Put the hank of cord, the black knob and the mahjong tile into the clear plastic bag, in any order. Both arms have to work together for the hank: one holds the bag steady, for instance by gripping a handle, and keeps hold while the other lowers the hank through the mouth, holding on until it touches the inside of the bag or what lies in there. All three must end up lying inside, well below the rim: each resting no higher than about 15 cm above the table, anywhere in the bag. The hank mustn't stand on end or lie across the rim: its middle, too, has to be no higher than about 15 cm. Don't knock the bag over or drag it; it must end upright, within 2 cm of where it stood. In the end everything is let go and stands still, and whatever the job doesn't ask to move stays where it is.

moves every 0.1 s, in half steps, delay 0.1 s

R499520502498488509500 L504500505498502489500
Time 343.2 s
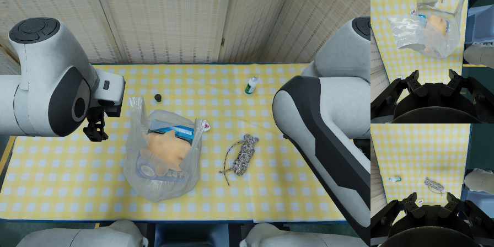C567 R568642311501600501499501400085e568557193 L444642311499600499496499400085e442558194

R499540504497476520500 L508500513497504478500
R496560505496466529500 L511502518496506468493
R494576508495460534500 L515504523494508461493
R491584508492458534500 L520506527492508460492
R487584511491458533500 L522506528492510460500
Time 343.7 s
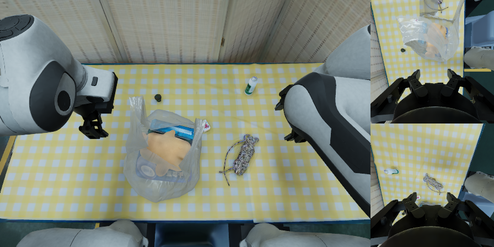C567 R569648312488599499515500401085e571556196 L445642313512599499495499400077e439557195

R486584512488458533500 L523506529492510460494
R488582513486458532500 L523504529492510460500
R488582516485458531500 L522504528491512458493
R490580520483458530500 L521502525491512458500
R491580523480456530500 L519502524491512458494
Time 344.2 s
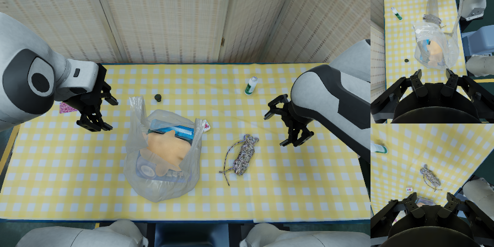C567 R567662311470595486540499408085e576552212 L447642317535593496491499400068e435555203

R492580521479456529500 L519500524491512458500
R493580522479456529500 L519500524491512458495
R493582522479456529500 L518500526491512458500
R493582522474456528500 L517500527492512460495
R493582522473456527500 L517502527492512460500
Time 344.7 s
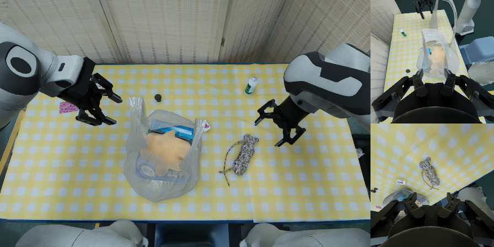C567 R566675313460586468563500422085e574551237 L450642321557582492487499401061e432552213

R495580524473458523493 L517502527493512462492
R495574524474462518493 L515502526493512465500
R495564521477468515500 L512502524494510471500
R493544517483478513500 L509502519495508479500
R492534514486482512500 L508500516496508482500
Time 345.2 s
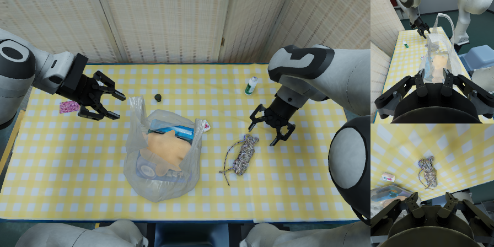C567 R565687315460575447579498438078e568557262 L452642324572569487483499402053e431551225

R493526512487484511500 L509498514497508483500
R495524511489486512500 L509496512497506483500
R493524510490488510500 L509498512497506483500
R494526508490488510500 L507500510496506485500
R495526506488488509500 L507500510496506485500
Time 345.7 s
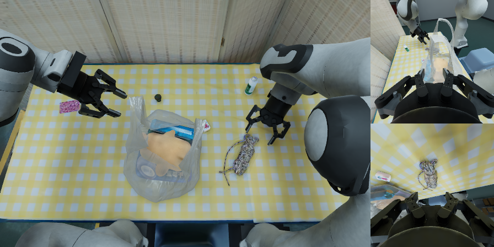C567 R564691316463571440584498446078e566562271 L453642325576563485481500402053e432550230

R495526506488488509500 L507500510498506486500
R498520506491492508500 L507500510498504489500
R499514504492494507500 L507500508500504490500
R500508503495498506500 L505500506499504492500
R500504503496498505500 L505498504499504492500
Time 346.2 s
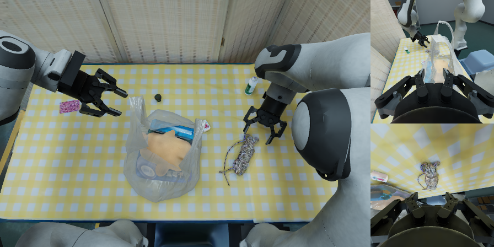C567 R564694317464567435587498450078e565566276 L453642326578560484480500402053e432550234

R499504502496498505500 L505498504498504493500
R500502500496498505500 L504500505
R500504500 L502502504
R500506500
R500504500
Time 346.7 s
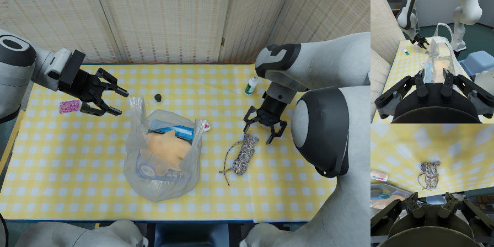C567 R564694317464566434587499451078e565567277 L454642327580557482478500402053e433550236

hold
hold
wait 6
R493526490 L525512493
R489548485 L544522490
R487564478 L557532487
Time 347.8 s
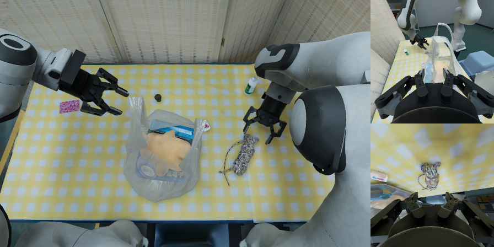C567 R563696317463565434587500451078e565568279 L454643327580557481478499402053e433550237

R489572477 L558536488
R493566480 L550536489
R498556486 L540530490505496504500
R499544492 L530526492505496504500
R501536496 L525522493505496504500
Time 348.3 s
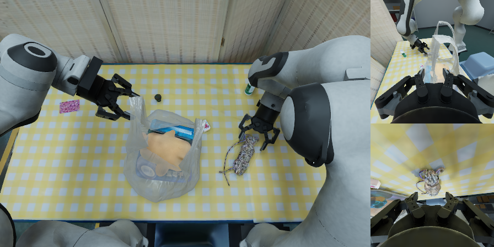C567 R561705313463564433587499451078e563571283 L463647325580556479476498403053e434550238

R501530496 L522520494505496504500
R502530497 L521520495505496504500
R501530496 L521520495505496504500
R501530496 L521520495505496504500
R501526496 L517518497505496504500
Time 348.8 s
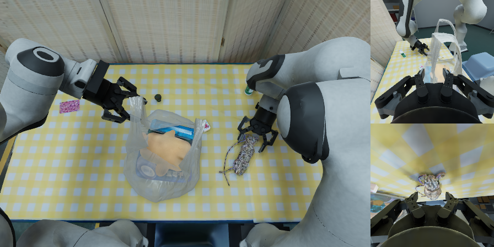C567 R561708313463564433587499451078e563573284 L466650324580556480477498403053e434550237

R502522497 L513514499505496504500
R502518497 L508512499505496504500
R504514498 L506510499505496504500
R504514498 L506510499505496504500
R504512498 L506510499505496504500
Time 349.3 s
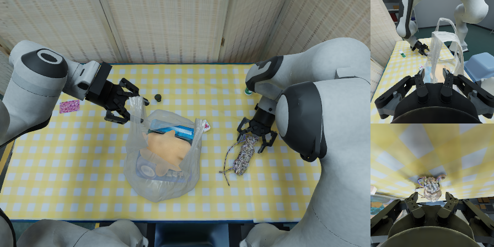C567 R561710313463564433587499451078e563574285 L468651324580556480477498403053e434550237

R502510497 L506506499
R501508496 L504504498
R500504497
hold
hold
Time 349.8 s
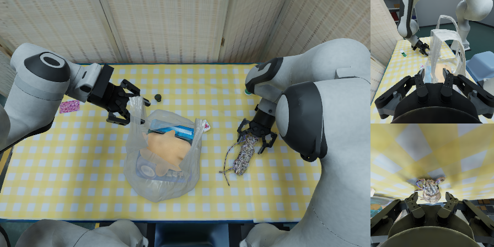C567 R561712312463565434587499451078e563574285 L469652324580558482478500402053e434550235

hold
hold
hold
R499498502500498500460 L499500502500500500460
R499498502500498500460 L499500502500500500460
R499498502500498500460 L499500502500500500460
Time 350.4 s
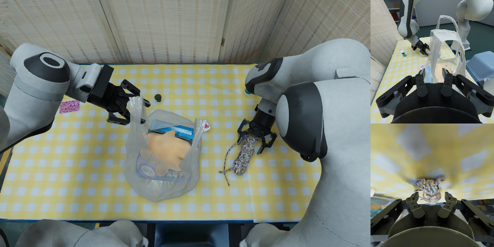C567 R561712312463565434587500451069e563574285 L469652324580558483479500402045e434550235

R502498501500498500460 L499500502500500500460
R502498501500500500460 L499500502500500500468
R502498501500500500460 L499500502500500500477
R502498501500500500460 L499500502500500500486
R502498501500500500460 L497500500500500500492
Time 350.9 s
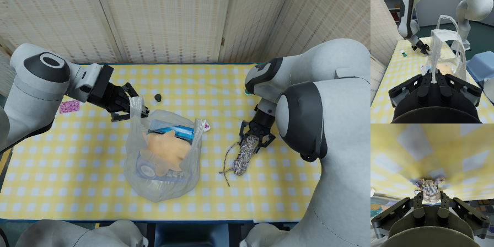C567 R561712312463565434587500451046e563574285 L469652324580558483479500402008e434550235

L499500502500502500493
L499500502500502500493
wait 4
R500468500
R499438502
R498410499
R500418497
R495410494
R488406489498500496490
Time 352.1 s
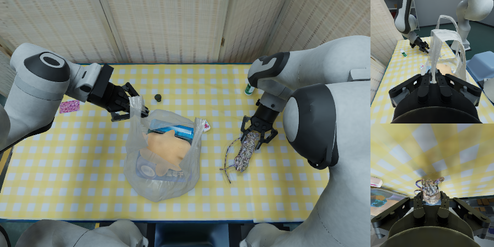C567 R560703315463566435588502452046e564570281 L468652324580558483479500402007e434550235

R483400485496500495490
R486422482496500495490
R481420481496498495490
R477418481496498495490
R473408483495498494490
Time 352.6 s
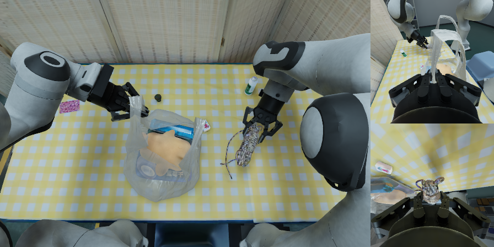C567 R559688316463566435588503453046e566563272 L468652324580558482478500402007e434550236

R477428483495498494490
R475422487496498495490
R477418488496498495490
R474406491496498492490
R479426492496498492490
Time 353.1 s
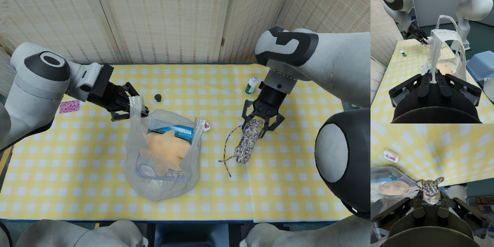C567 R555674316463566435588503454046e566558264 L468652324580558482478500402007e434550236

R478422493498496493490
R478418493498496493490
R476408492495496494490
R480428493495498494490
R480424493496498492490
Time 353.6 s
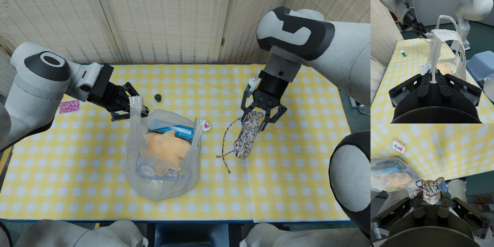C567 R551660316465567434589503455046e567555257 L468652324580558482478500402007e434550236

R480420493496498492490
R478410493496496492490
R480430493498498493490
R479426495498498493490
R478420493498498493490
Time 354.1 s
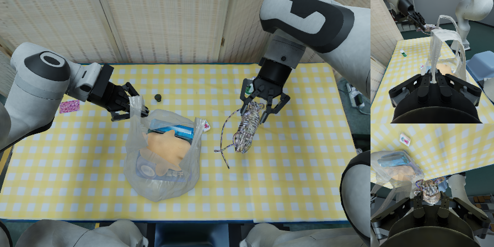C567 R548646317466567434590503456046e568554252 L468652324580558482478500402007e434550236

R475410494495498494490
R478428496495498494490
R475426497496498495490
R474422498496498495490
R470410498496498495490
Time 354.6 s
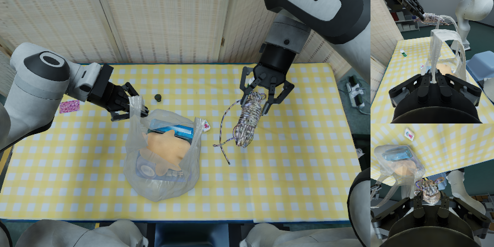C567 R545633318468568434591502458046e568553249 L468652324580557482478500402007e434550236

R472428497
R464426501
R458422504
R451414506495500496490
R460434503495500496490
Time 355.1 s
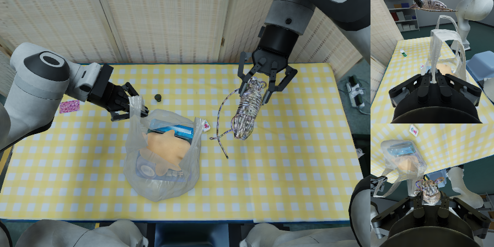C567 R541619319469568434591502459046e567552248 L468652324580557482478500402007e434550236

R450440511499500494490
R441444516503500492490
R437446518504500491490
R425452524515500486490
R416460530524500481490
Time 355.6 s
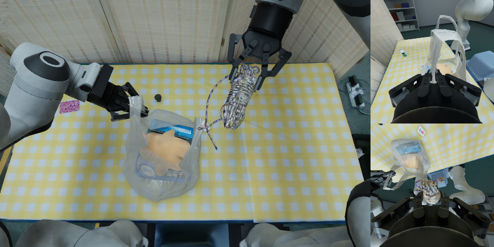C567 R532608321471573437592502460046e566552248 L468652324580557482478500402007e434550236

R429474525523502482490
R427490528527502480490
R426500530530502480490
R434504529527504480490
R428514527530504480490
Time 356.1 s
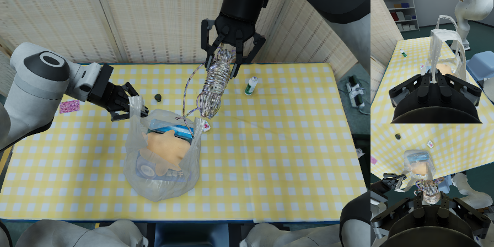C567 R518604327479584451592501461046e563552247 L468652324580558482478500402007e434550236

R424522526534504478490
R436522520530504480490
R434534509533504479490
R436548503538504478490
R456544495530504482490
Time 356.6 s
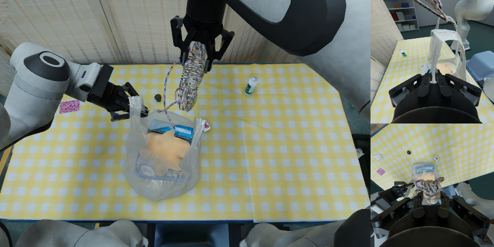C567 R505607334489595469592499461046e560552245 L468652324580558482478500402007e434550236

R461556479525514483490
R466566472522524484490
R476560475518526486490
R482570464515528486490
R486578458517530487490
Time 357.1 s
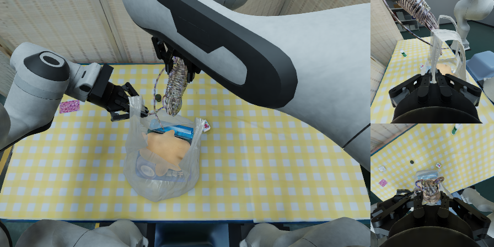C567 R496617333496599484588496454046e560551240 L468652324580558482478500402007e434550236

R490582453518532486490
R496586445518530486490
R499588440517530487490
R502584440517528487490
R507564450514524491490
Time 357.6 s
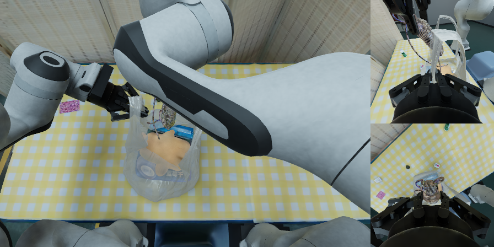C567 R493632327502600493579494439046e561550235 L468652324580558482478500402007e434550236

R508554456513520492490
R507546463512518494490
R508542466511518495490
R505538469509516494490
R506532472509512494490
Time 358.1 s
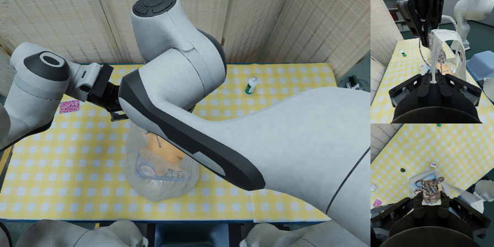C567 R493642321506600497572494431046e562550231 L468652324580558482478500402007e434550236

R503526475508510496490
R502522477508510496490
R503520480507510498490
R503520480507510498490
R503520480508508496490
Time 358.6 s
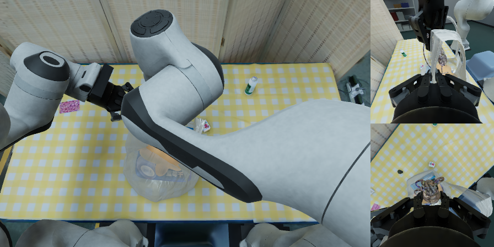C567 R493646318507600499568494427046e562550230 L468652324580558482478500402007e434550236

R501514481507506498490
R502510484507506498490
R501506488506504499490
R503504490506504499490
R501502488506504499490
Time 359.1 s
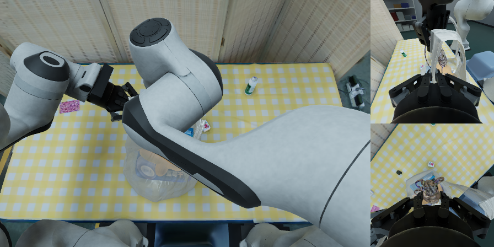C567 R493648317508600500567494426046e562550229 L468652324580558482478500402007e434550236

R503502490504504498490
R501502488
R500502493
hold
hold
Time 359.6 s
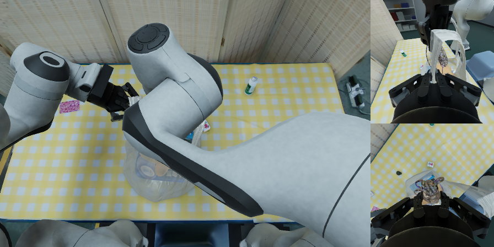C567 R493648316509600502566495425046e563550228 L468652324580558482478500402007e434550235

hold
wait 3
R496526492495486504490
R490552480490470507490
R484574468483458510490
R478588462478452513490
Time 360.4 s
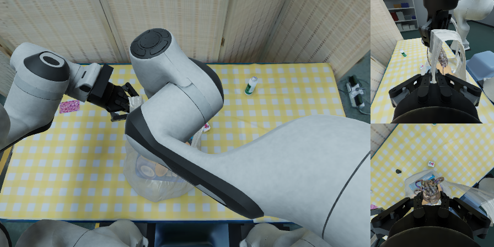C567 R493651315508600502571495429046e563550228 L468652324580558482478500402007e434550235

R477594461475450514490
R476596465475450514490
R476588468478452513490
R476578472481458513490
R477564478482464511490
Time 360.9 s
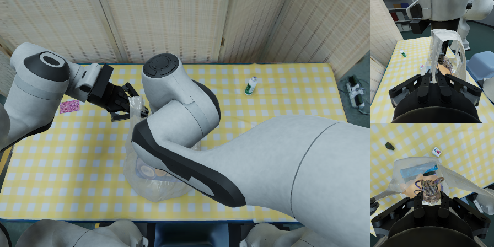C567 R491667307503600491588493453046e560550233 L468652324580557482478500402007e434550235

R479544485486474509490
R480536490488478509490
R482532491488480509490
R482530491488482509490
R484530491490484507490
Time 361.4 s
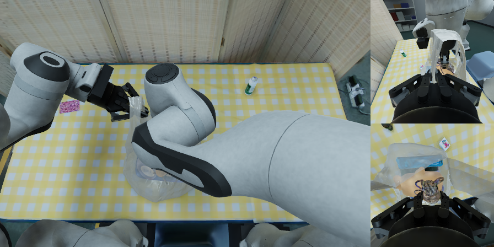C567 R489674304502599485594494468046e557551237 L468652324580557482478500402007e434550235

R483530493491484508490
R483530493491486508490
R486530492491486508490
R486530492491488506490
R488526496494490505490
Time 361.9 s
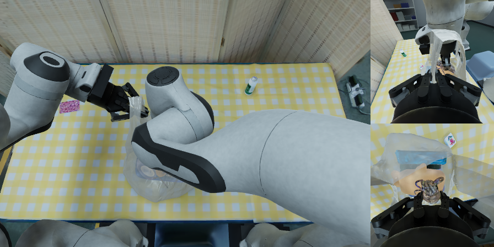C567 R488677303501598482597495475046e556551239 L468652324580557482478500402007e434550235

R487522498494492505490
R488518499494494505490
R489516502495496504490
R489516502495496504490
R489516502495498504490
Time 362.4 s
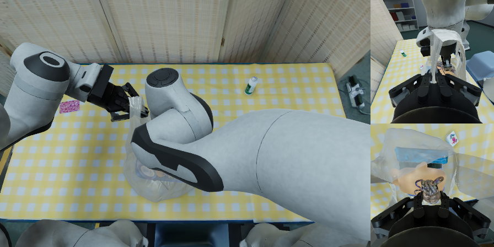C567 R488678302501598481597495478046e555552240 L468652324580557482478500402007e434550235

R490514503495498504490
R492510504
R494506508
R495502506
R496500505
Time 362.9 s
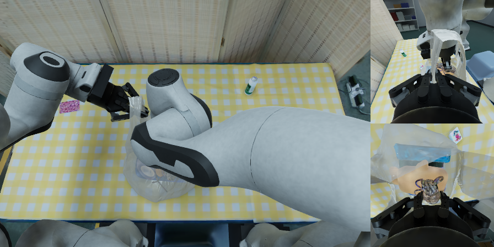C567 R487680302499598479598496479046e554552242 L468652324580558482478500402007e434550235

hold
hold
hold
hold
R500498500500500500514
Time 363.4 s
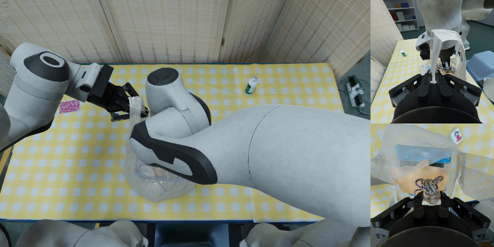C567 R487680302499598479598496479046e554552242 L468652324580558482478500402007e434550235

R500498500500500500511
R501498498500500500511
R501498498500500500505
R502496497
R502496497
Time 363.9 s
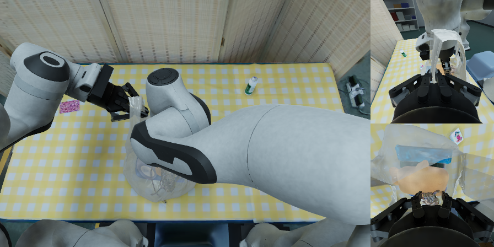C567 R487681303499598479598496479057e554552243 L468652324580558482478500402007e434550235

R502496497
R502496497
R502496497
R502496497
R502496497
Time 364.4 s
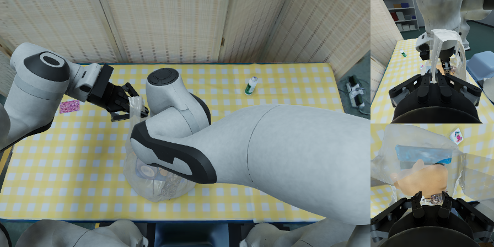C567 R487681303499598479598496479058e554552242 L468652324580558482478500402007e434550235

R502466504
R503436510
R503428512
R507430518503514500500
R509442519504530501500
R511454518504544501500
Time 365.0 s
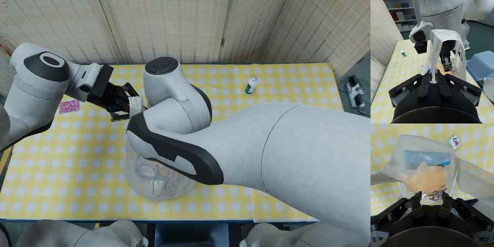C567 R486672305497598481597498477058e556551239 L468652324580558482478500402007e434550235

R510462517504550501500
R510466517506554502500 L500500500500498500540
R509468519508556503500 L500500500500498500540
R507468520508558503500 L500500500500500500540
R507470520509558504500 L501500498498500499532
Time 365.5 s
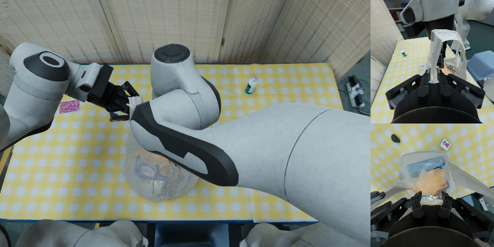C567 R486665310490599486586501450058e559550235 L468651324580558483478501402022e434550235

R509474519508552503500 L478484503498500499524
R509478514506546505500 L454468508498500499516
R509482512506542505500 L432452512498500499507
R508490506506532502500 L439458505
R511476523504522501500 L436464503494500505500
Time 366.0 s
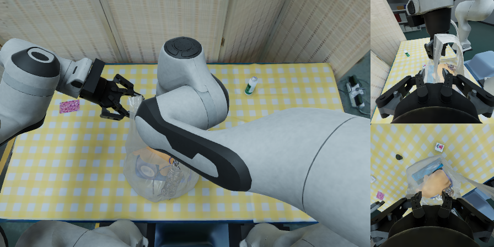C567 R486660315485599493570506428058e562550232 L463647327581557486481503402050e433550235

R509462542503514500500 L439470502493498510500
R509450556501510498500 L442472502493496512500
R511444570500508497500 L446476503494490515500
R512446581498504496500 L452482502495482521500
R512456581 L457488501495480524500
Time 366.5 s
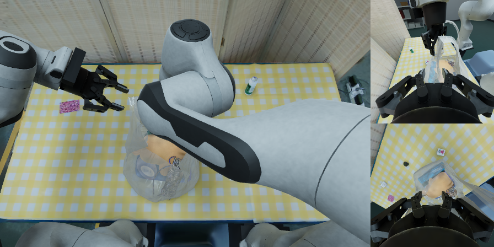C567 R487651322482598497564509424058e562550232 L453642331579561491487502401050e432550233

R516490586488506503500 L458494506497474528500
R522520588477512511500 L460498508498470530500
R518534573475512511500 L469504502498476526500
R528554560475512511500 L478510503498476523500
R533564549476510512500 L481518506497476525500
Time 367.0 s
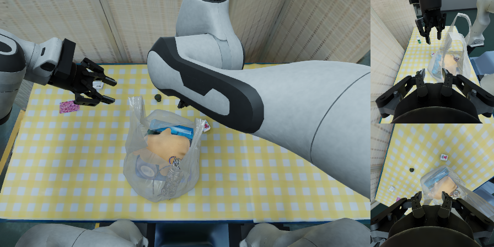C567 R492649336476597491559507419058e560551240 L446639335570572504504502400050e432550225

R536568539478510513500 L483522510498476526500
R543574529481508513500 L486526512495476526500
R547576520485506511500 L491528513493476527500
R551580512486506509500 L492530514490474527500
R535560503491504506500 L494524505492482521500
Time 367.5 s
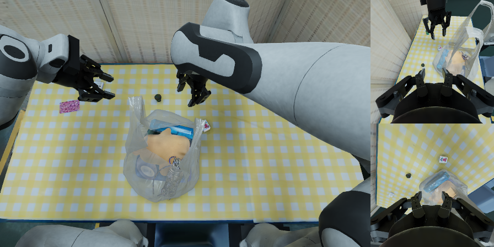C567 R500661342468593482553502415058e558554250 L443641341558580514520503402050e433551222

R536564499492504504500 L497526508492482521500
R536568494495504504500 L497530510491480523500
R544580495498504503500 L498534516489476525500
R535566496 L497530510490482520500
R539570494499504502505 L499536514490482520500
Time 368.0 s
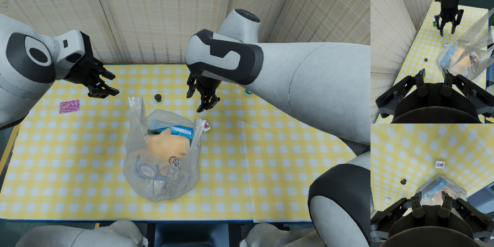C567 R508673342465591479551500414058e558555256 L445644345547586518532502405050e435550222

R541574495499504502505 L499544522491480523500
R548582493499504502500 L500550530488476526500
R536566494 L501544523489482522500
R539572494499504502500 L504548525489482522500
R539576494 L504550528488480523500
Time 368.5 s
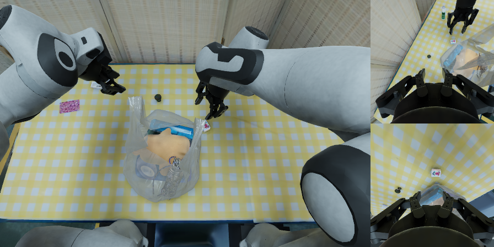C567 R515684341463591479550500413063e558557260 L447648349535591520544503410050e438550225

R546584492499504502500 L505554534488476526500
R536568492 L503544527490482520500
R524546495 L511556535489478525500
R510524500 L514566545487472528500
R500512503 L510558540489476525500
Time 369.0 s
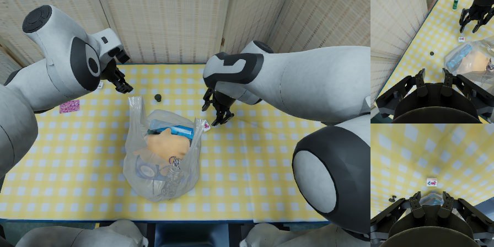C567 R522695340462590478548499413063e558559265 L450655353521596520556505417050e441550232

R499508502 L521568545486476522500
R497508500 L522576548483472523500
R498508499 L517570545483474520500
R498506499 L523578549483474520500
R498506499 L528584550483472520500
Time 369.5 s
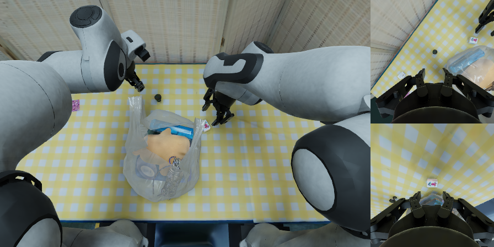C567 R522695340462590479548500412063e558560266 L455665359507599515568506427050e444551245

L527582547481474519500
L534588545481474519500
L536592542479474519500
L534588538479474519500
L525570531483480517500
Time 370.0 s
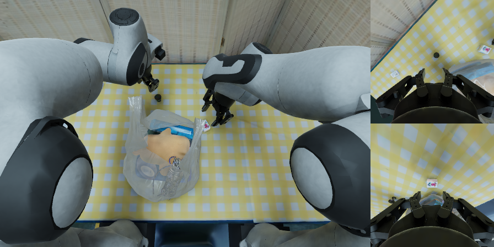C567 R522696340462590479548500412063e558560266 L462678365496600506579507439050e447556260

L519562529484484515500
L512552524487486515500
L509546522487486515500
L506542519488488513500
L504538515489490515500
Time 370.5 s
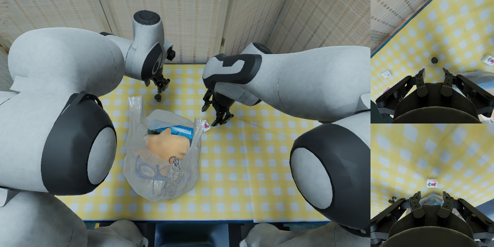C567 R522696340462590479548500412063e558560266 L468688369491600499585507448050e451561272

L499534514491492513500
L498530513491494513500
L497528510492494511500
L496528509492494511500
L496528509492494511500
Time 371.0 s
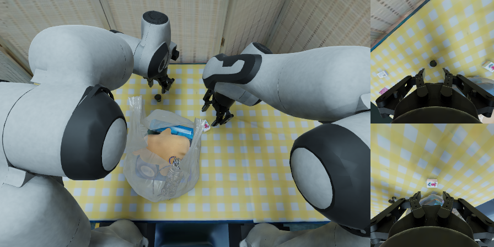C567 R522696340462590479548500412063e558560266 L471692371489599496587507452050e453565276

L492522507492496511500
L491518506495498511500
L488514503495500511500
L486512502495500511500
L486510502495500511500
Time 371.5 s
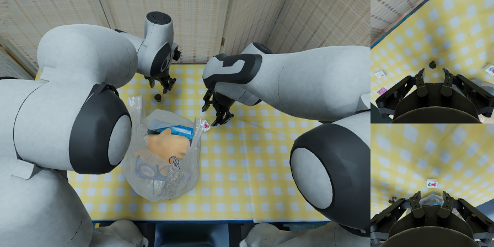C567 R522696340462590479548500412063e558560266 L472693372488599494588508454050e454566279

L486510502496500509500
L490510503495500506500
L494508501
L497506500
hold
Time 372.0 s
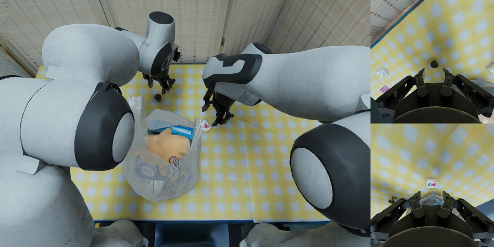C567 R522696340462590479548500412063e558560266 L470695372485599492588510454050e455567280

hold
hold
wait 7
R495524496500502500500 L495524496
R492544494 L492544494
R490562493500504500500 L490560493
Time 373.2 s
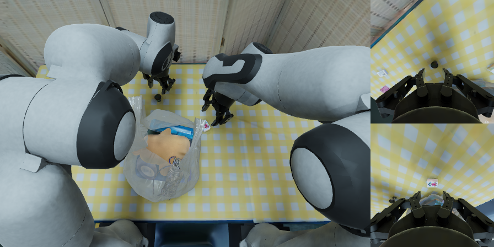C567 R521696340462590479548500412063e558560266 L470696372484598492588510454050e455568281

R493570490 L492568497
R496560492 L496556502
R499554494 L499548504
R501544498 L500540507506502499500
R500538500 L501534508506502499500
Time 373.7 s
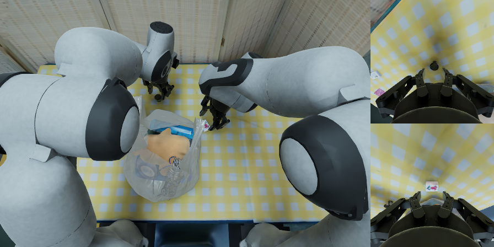C567 R520705338461590479547500411063e556563271 L468704370484598489588509454050e455571284

R499536502 L500534507506502499500
R499536502 L501532508506500499500
R499536502 L501532508507500498500
R500536503 L501532508507500498500
R499532504 L501530508506500499500
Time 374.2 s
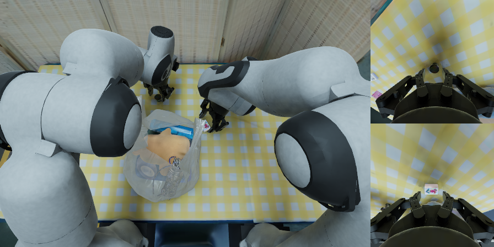C567 R519708338461590480546500411063e556565273 L468708370484598490588510453050e456573286

R501526506 L501524506
R500520507 L502518507
R500518507 L503514510507502498500
R500516507 L503512510507502498500
R498514506 L501512508506502499500
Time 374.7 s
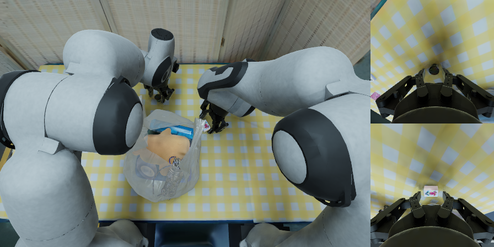C567 R519711338461590480546500411063e555566274 L468710370484598490588510453050e456574287

R499512504 L500512503
R499506502 L502508501
L502504501
hold
hold
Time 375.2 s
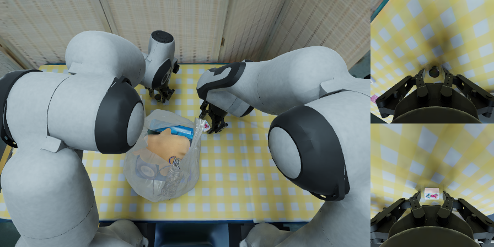C567 R519713338461590480546500411063e555567276 L468711371484598492588511453050e456574287

hold
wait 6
R501498498500500500460 L500498500500500500460
R501498498500500500460 L500498500500500500460
R501498498500500500460 L500498500500500500460
R501498498500500500460 L500498500500500500463
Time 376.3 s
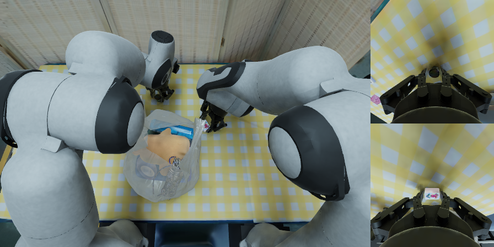C567 R519712339461590480546500411045e555567276 L468711371484598492588511453033e456574287

R501498498500500500460 L500498500500500500471
R501498498500500500460 L498498499500500500472
R501498498500500500460 L498498499500500500472
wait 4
R500470500 L496454495
R499440502 L493410492
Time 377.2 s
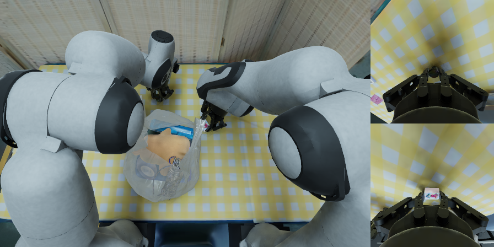C567 R519712339461590480546500411040e555566275 L468711371484598493588511453028e456573286

R499416504497496498490 L473376475
R501400506492494494490 L454358454497504498490
R501396513489488487490 L436358435496506499490
R499400522487484483490 L425366423494508498490
R481394526485478479490 L423374416494510498490
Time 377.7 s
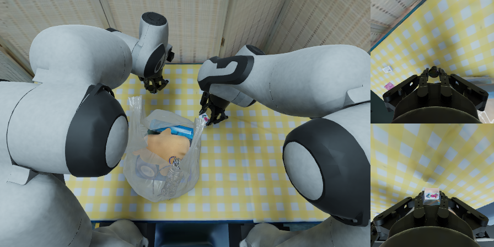C567 R518698341463590477551499414040e557562268 L462690370483598495588513454028e452564275

R464388526482476477490 L424378414494510495490
R442388515483480475490 L428380415494510495490
R426390506483488475490 L430380416495512496490
R417398489485492474490 L433380419495512496490
R412404478486494475490 L432380420495512496490
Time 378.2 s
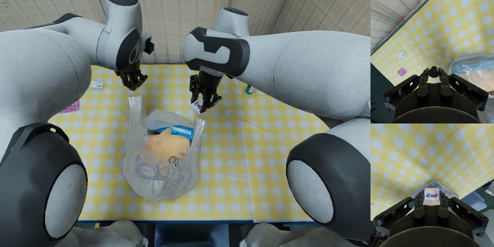C567 R509676342476591466562487423040e556559264 L448666359482598495586513451028e446554254

R417414461488490476490 L431382422495512496490
R421418449489486477490 L430382424495512496490
R444440441493480480490 L438396429495512496490
R463458438496476482490 L445408437495512496490
R480472436498474486490 L453420443496512499490
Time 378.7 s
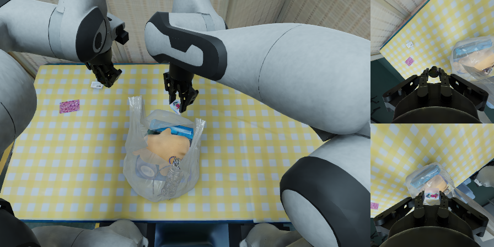C567 R492659333487590458569477431040e552558260 L435644348483598495585512449028e441550235

R496486458499482487490 L469450458496510499490
R503500448500478490490 L484476471496508499490
R507514433500472490490 L494496481494508498490
R509518437500474490490 L499506484493508500490
R510536435500482490490 L499508487493508500490
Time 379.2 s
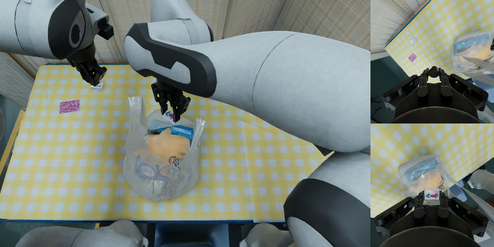C567 R487657322496590456578475442040e551557256 L430635343483599497584512448028e440550227

R512554439500490493490 L498504489493508500490
R515562449502496494490 L499502492494506498490
R517572453504498495490
R515572456
R510566460 L503498502
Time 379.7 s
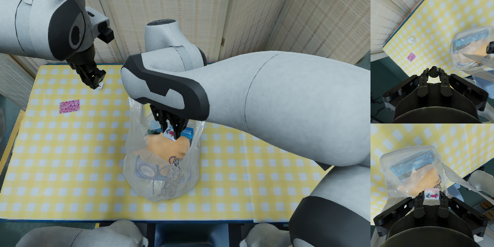C567 R488667311501589455580472447040e551556254 L429636341483598494582511444028e440550227

R506552468 L505498504
R502542474 L505498504
R500534480 L505498504
R499528484 L505498504
R499524487 L502498504
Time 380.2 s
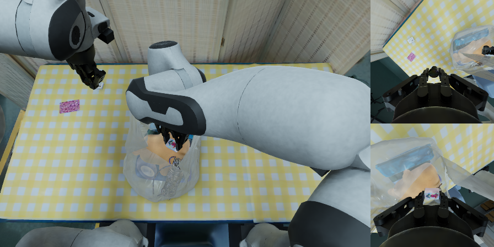C567 R489676306502590456580472447040e550556253 L429635341483598494582511444028e440550227

R497522490 L502500504
R497522490
R496522492
R496524492
R496520495
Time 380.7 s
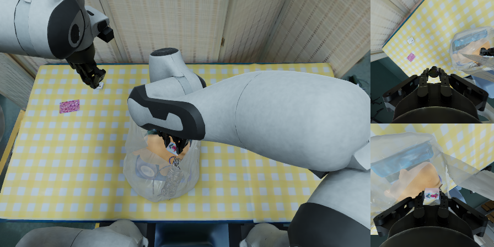C567 R489679304502590456580472447040e550556253 L430635341484599494583510444028e440550227

R495516496
R496512499
R494510501
R494508501
R496508502
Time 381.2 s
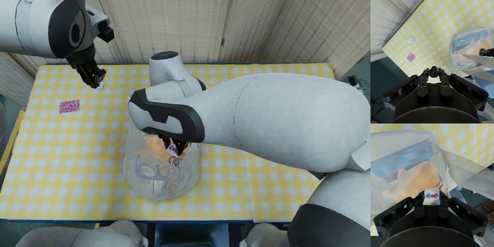C567 R489681303502590456580472447040e550556253 L430635342484599494583510444028e440550227

R498506503
R499506504
R500504503
hold
hold
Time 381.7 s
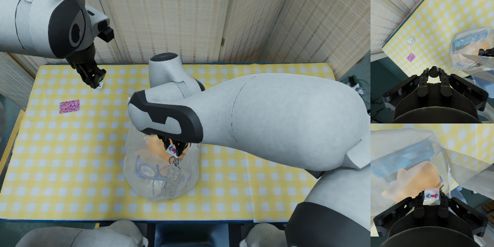C567 R489682303502590456580472447040e549556253 L430635342484599494583510444028e440550227

R498498503
R498496503
R498496503
R498498503
R499498502
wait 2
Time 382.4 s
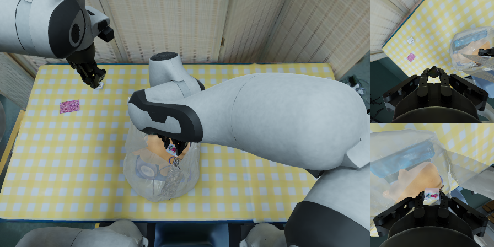C567 R488682303502590457580473447040e549556254 L430635342484599494583510444028e440550227

hold
R504500505504490501490
R506500512510482503490
R510500520516472505490
R514500525521466505490
R514498518516474505490
R513496509512482504490
R513494502509488502514
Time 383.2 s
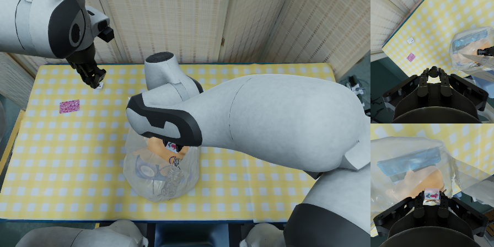C567 R488682307505593463586478455040e549556253 L430635342484599494583510444028e440550227

R514494501507490500509
R513494499507492500509
R513494499506492502500
R511494498506494502500
R511496495
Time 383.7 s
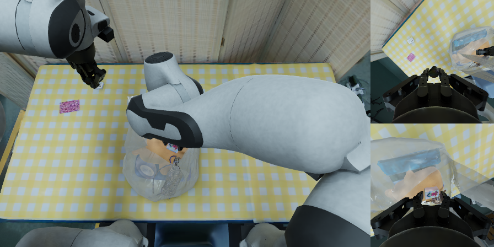C567 R489682308505594465588479458049e549556253 L430635342484599494583510444028e440550227

R509498494
R506500495
hold
hold
hold
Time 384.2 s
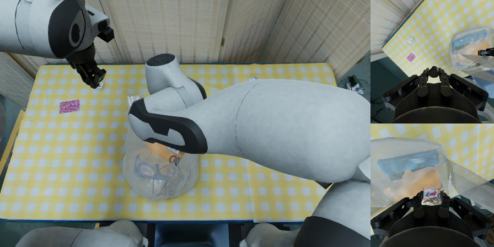C567 R490682306506594467589480459049e550555251 L430635342484599494583510444028e440550227

R499474514
R500446527
R499432532
R496418542492504497500
R495414551486506492500
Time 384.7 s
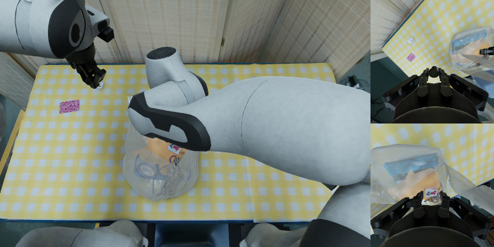C567 R490676309505595468589481458049e551555250 L430635342484599494583510444028e440550227

R493420554483506490500
R494426565484506491500
R498434573487506491500
R502440576489506492500
R505442578490506493500
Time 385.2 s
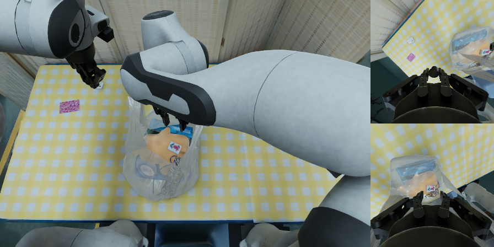C567 R491660319506593463588477458049e552555252 L430635342484599494583510444028e440550227

R508442578492504494500
R510440577492504494500
R518438573494502495500
R528438570495500496500
R536438566
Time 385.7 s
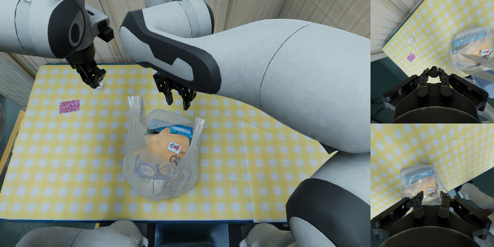C567 R495648331507593463586476456049e552557257 L430635342484599494583510444028e440550227

R526454549494500498500
R537458537498500499500
R549458528502500501500
R562454521504500501500
R574450507512502504500 L531496498502500501490
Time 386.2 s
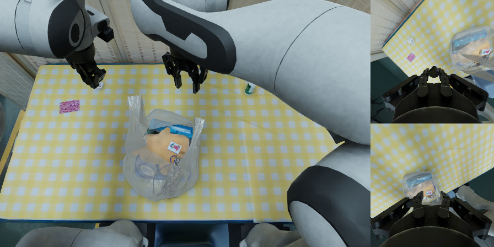C567 R502639339506593465586478455049e554557257 L430635342484599494583510444028e440550227

R582448493520502507500 L561492498504500501490
R586452481526504509500 L587488497506500502490
R565466476522502507500 L577490497508498503490
R569478464522502507500 L580490496508496503490
R572486459524502508500 L581490495508494503490
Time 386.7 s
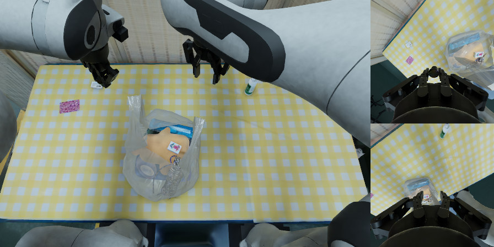C567 R515630341501597477586487451049e560552246 L440634341484599496581511442028e441550226

R583492454526504509500 L588490495508492503490
R572494459520504507500 L572492496506492502490
R575496451514502505500 L575494496506494502490
R576500447509500504500 L579496494509494502490
R580504445506500505500 L589494493509494502490
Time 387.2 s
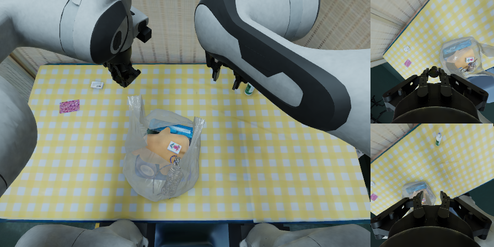C567 R529628335498599489585496448049e567550228 L454632341483598500580514442028e442550224

R563506455506500505500 L575496496509494502490
R564508453 L578498495509488502490
R565510448 L581500495509484502490
R573512442 L591502495509480502490
R560508452 L576500498509484502490
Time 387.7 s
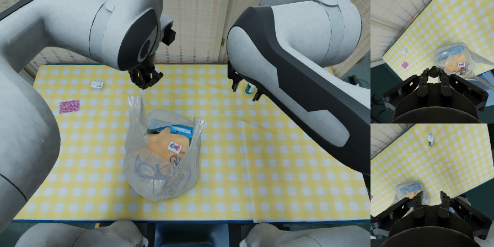C567 R542629326497600492585499448049e572550216 L468632338482598502582517445028e444550223

R561508451 L580504496507478500490
R563510447 L582508496507472500490
R570514442 L594510494506466502490
R557512450 L580510499504472501490
R534506463 L582516496503468502490
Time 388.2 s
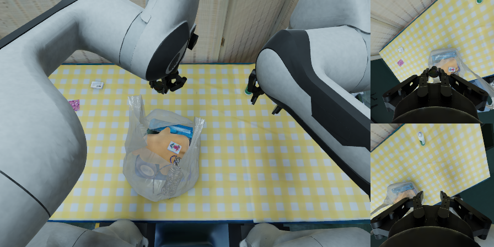C567 R554631318497600493585499448049e575553205 L482633334480598504588520456028e446550223

R515500479 L584522490503462502490
R504498491 L583524489503460502490
L578534485503454502490
L572542483503448502490
L545554486503444502490
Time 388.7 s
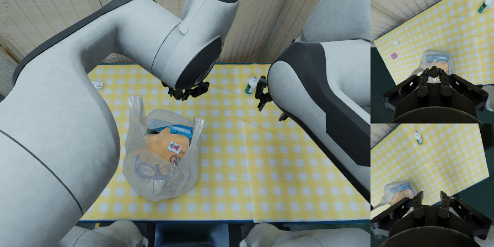C567 R557632314496600493585500448049e576555200 L495637330478598503594522476028e449550227

L523562489502442501490
L489570495502440501490
L465578497503440502490
L470562503504456501490
R496498499 L468564499506460499490
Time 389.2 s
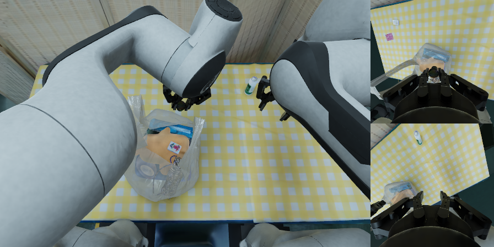C567 R557632314496600493585500448049e576555200 L494647326475597495597525507028e450550230

R496498499 L469568495507460500490
L478558493507466500490
L477564483507476498490
L480568473507486498490
L476572465507490498490
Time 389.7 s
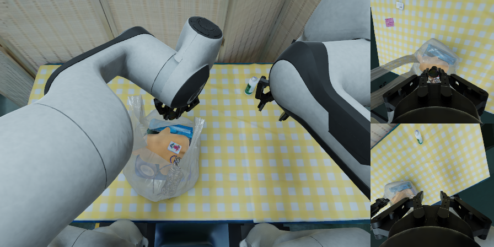C567 R557632314495600493586500449049e577555200 L487658323475596491593526524028e450550231

L475576457507492498490
L473572455507494498490
L477562461510494497490
L482550470510494497490
L488540479510494497490
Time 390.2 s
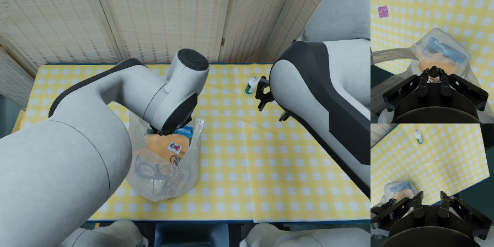C567 R557632314495600493586500448049e577555200 L482671315475596490593527525028e450550229

L492534487510494497490
L496532492507494498490
L498528496507494498490
L500526500507494498490
L500524503507494498490
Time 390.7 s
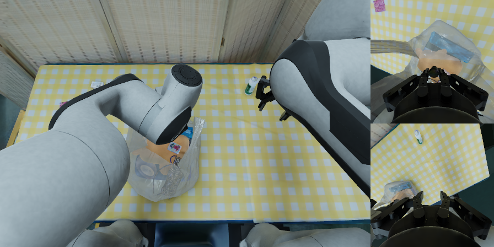C567 R557632314495600493586500448049e577555200 L479677311475596491593526525028e449550228

L501524506507494498490
L501524506507496498490
L501522506507496498490
L502518507506496499490
L506514509506496499490
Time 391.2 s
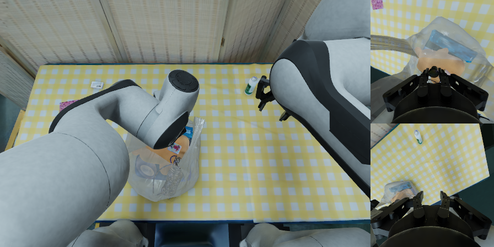C567 R557632314496600493585500448049e577555200 L478680309476597491593525526028e450550228

L506512512506496499490
L508510513506496499490
L506510512506496499490
L506510512506496499490
L506510509506496499490
L504508508
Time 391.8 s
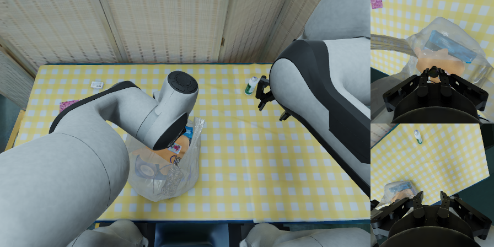C567 R557632314496600493585500448049e576554200 L479680310477597492593524527028e450550228

L502506504
L500504503
hold
hold
hold
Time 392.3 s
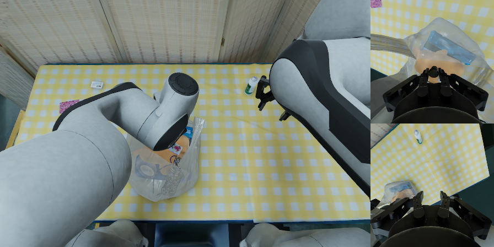C567 R557632314496600493585500448049e576554200 L479682310477597493593524529028e450550229

hold
hold
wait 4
L500498500500500500514
L500498500500500500509
L500498500500500500509
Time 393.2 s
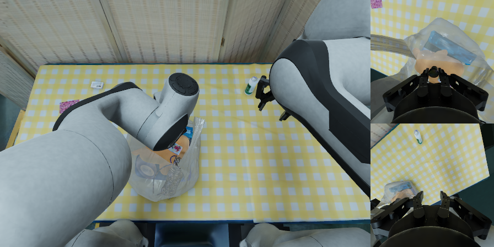C567 R557632314496600493585500448049e576554200 L479682310477597493593524528031e450550229

hold
hold
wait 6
L502466514
L507434528
L515404533495500504500
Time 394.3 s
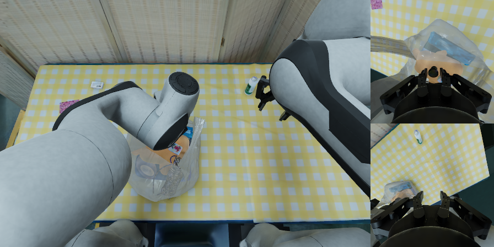C567 R557632314496600493585500448049e576554200 L480680312477597494593524529037e450550229

L521384533488500506500
L528376526484502508500
L536376522481504506500
L541378515483504503500
L545378510486504499500
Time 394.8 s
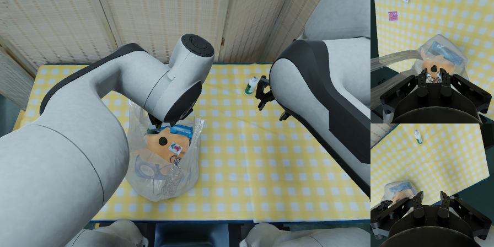C567 R557632314496600493585500448049e576554200 L483659319472596491591529530037e450550227

L549378511487504498500
L553378512488504496500
L560376517488504496500
L563376522488504496500
L551418515486504495500
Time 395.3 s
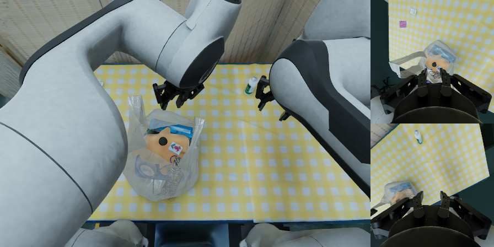C567 R557632314496600493585500448049e576554200 L490635323470595491590531530037e450550227

L537458510486504495500
L523494502486504495500
L516508495485504497500
L512510491487504498500
L511506488488504496500
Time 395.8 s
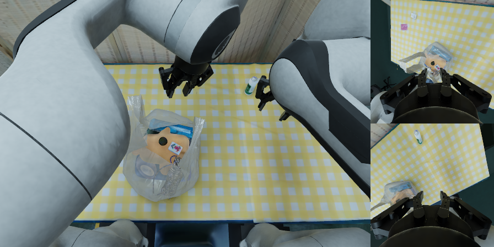C567 R557632314496600493585500448049e576554200 L494627326471595490591531529037e451550230

L512502491491504496500
L510498493492502497500
L506498495
L504498498
hold
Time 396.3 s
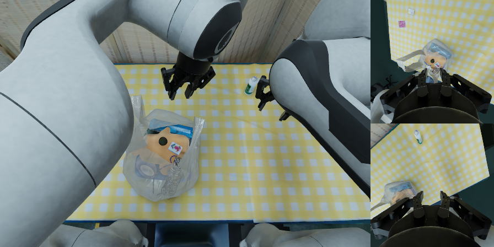C567 R557632314496600493585500448049e576554200 L495627325472595486591531526037e451550233

hold
hold
hold
hold
hold
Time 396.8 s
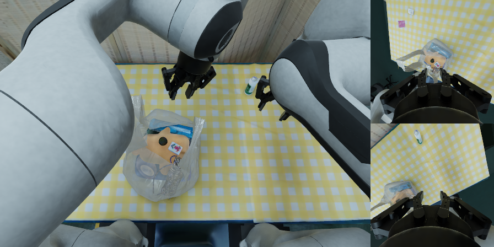C567 R557632314496600493585500448049e576554200 L496627325472595486591531526037e452550233

hold
hold
hold
hold
hold
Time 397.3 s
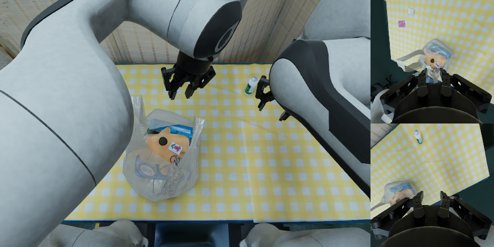C567 R557632314496600493585500448049e576554200 L495627325472595485591531526037e451550233

hold
hold
hold
hold
hold
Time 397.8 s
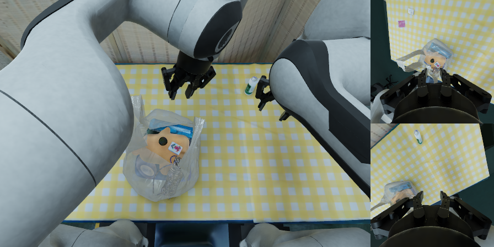C567 R557632314496600493585500448049e576554200 L495627325472595485591531526037e451550233

done
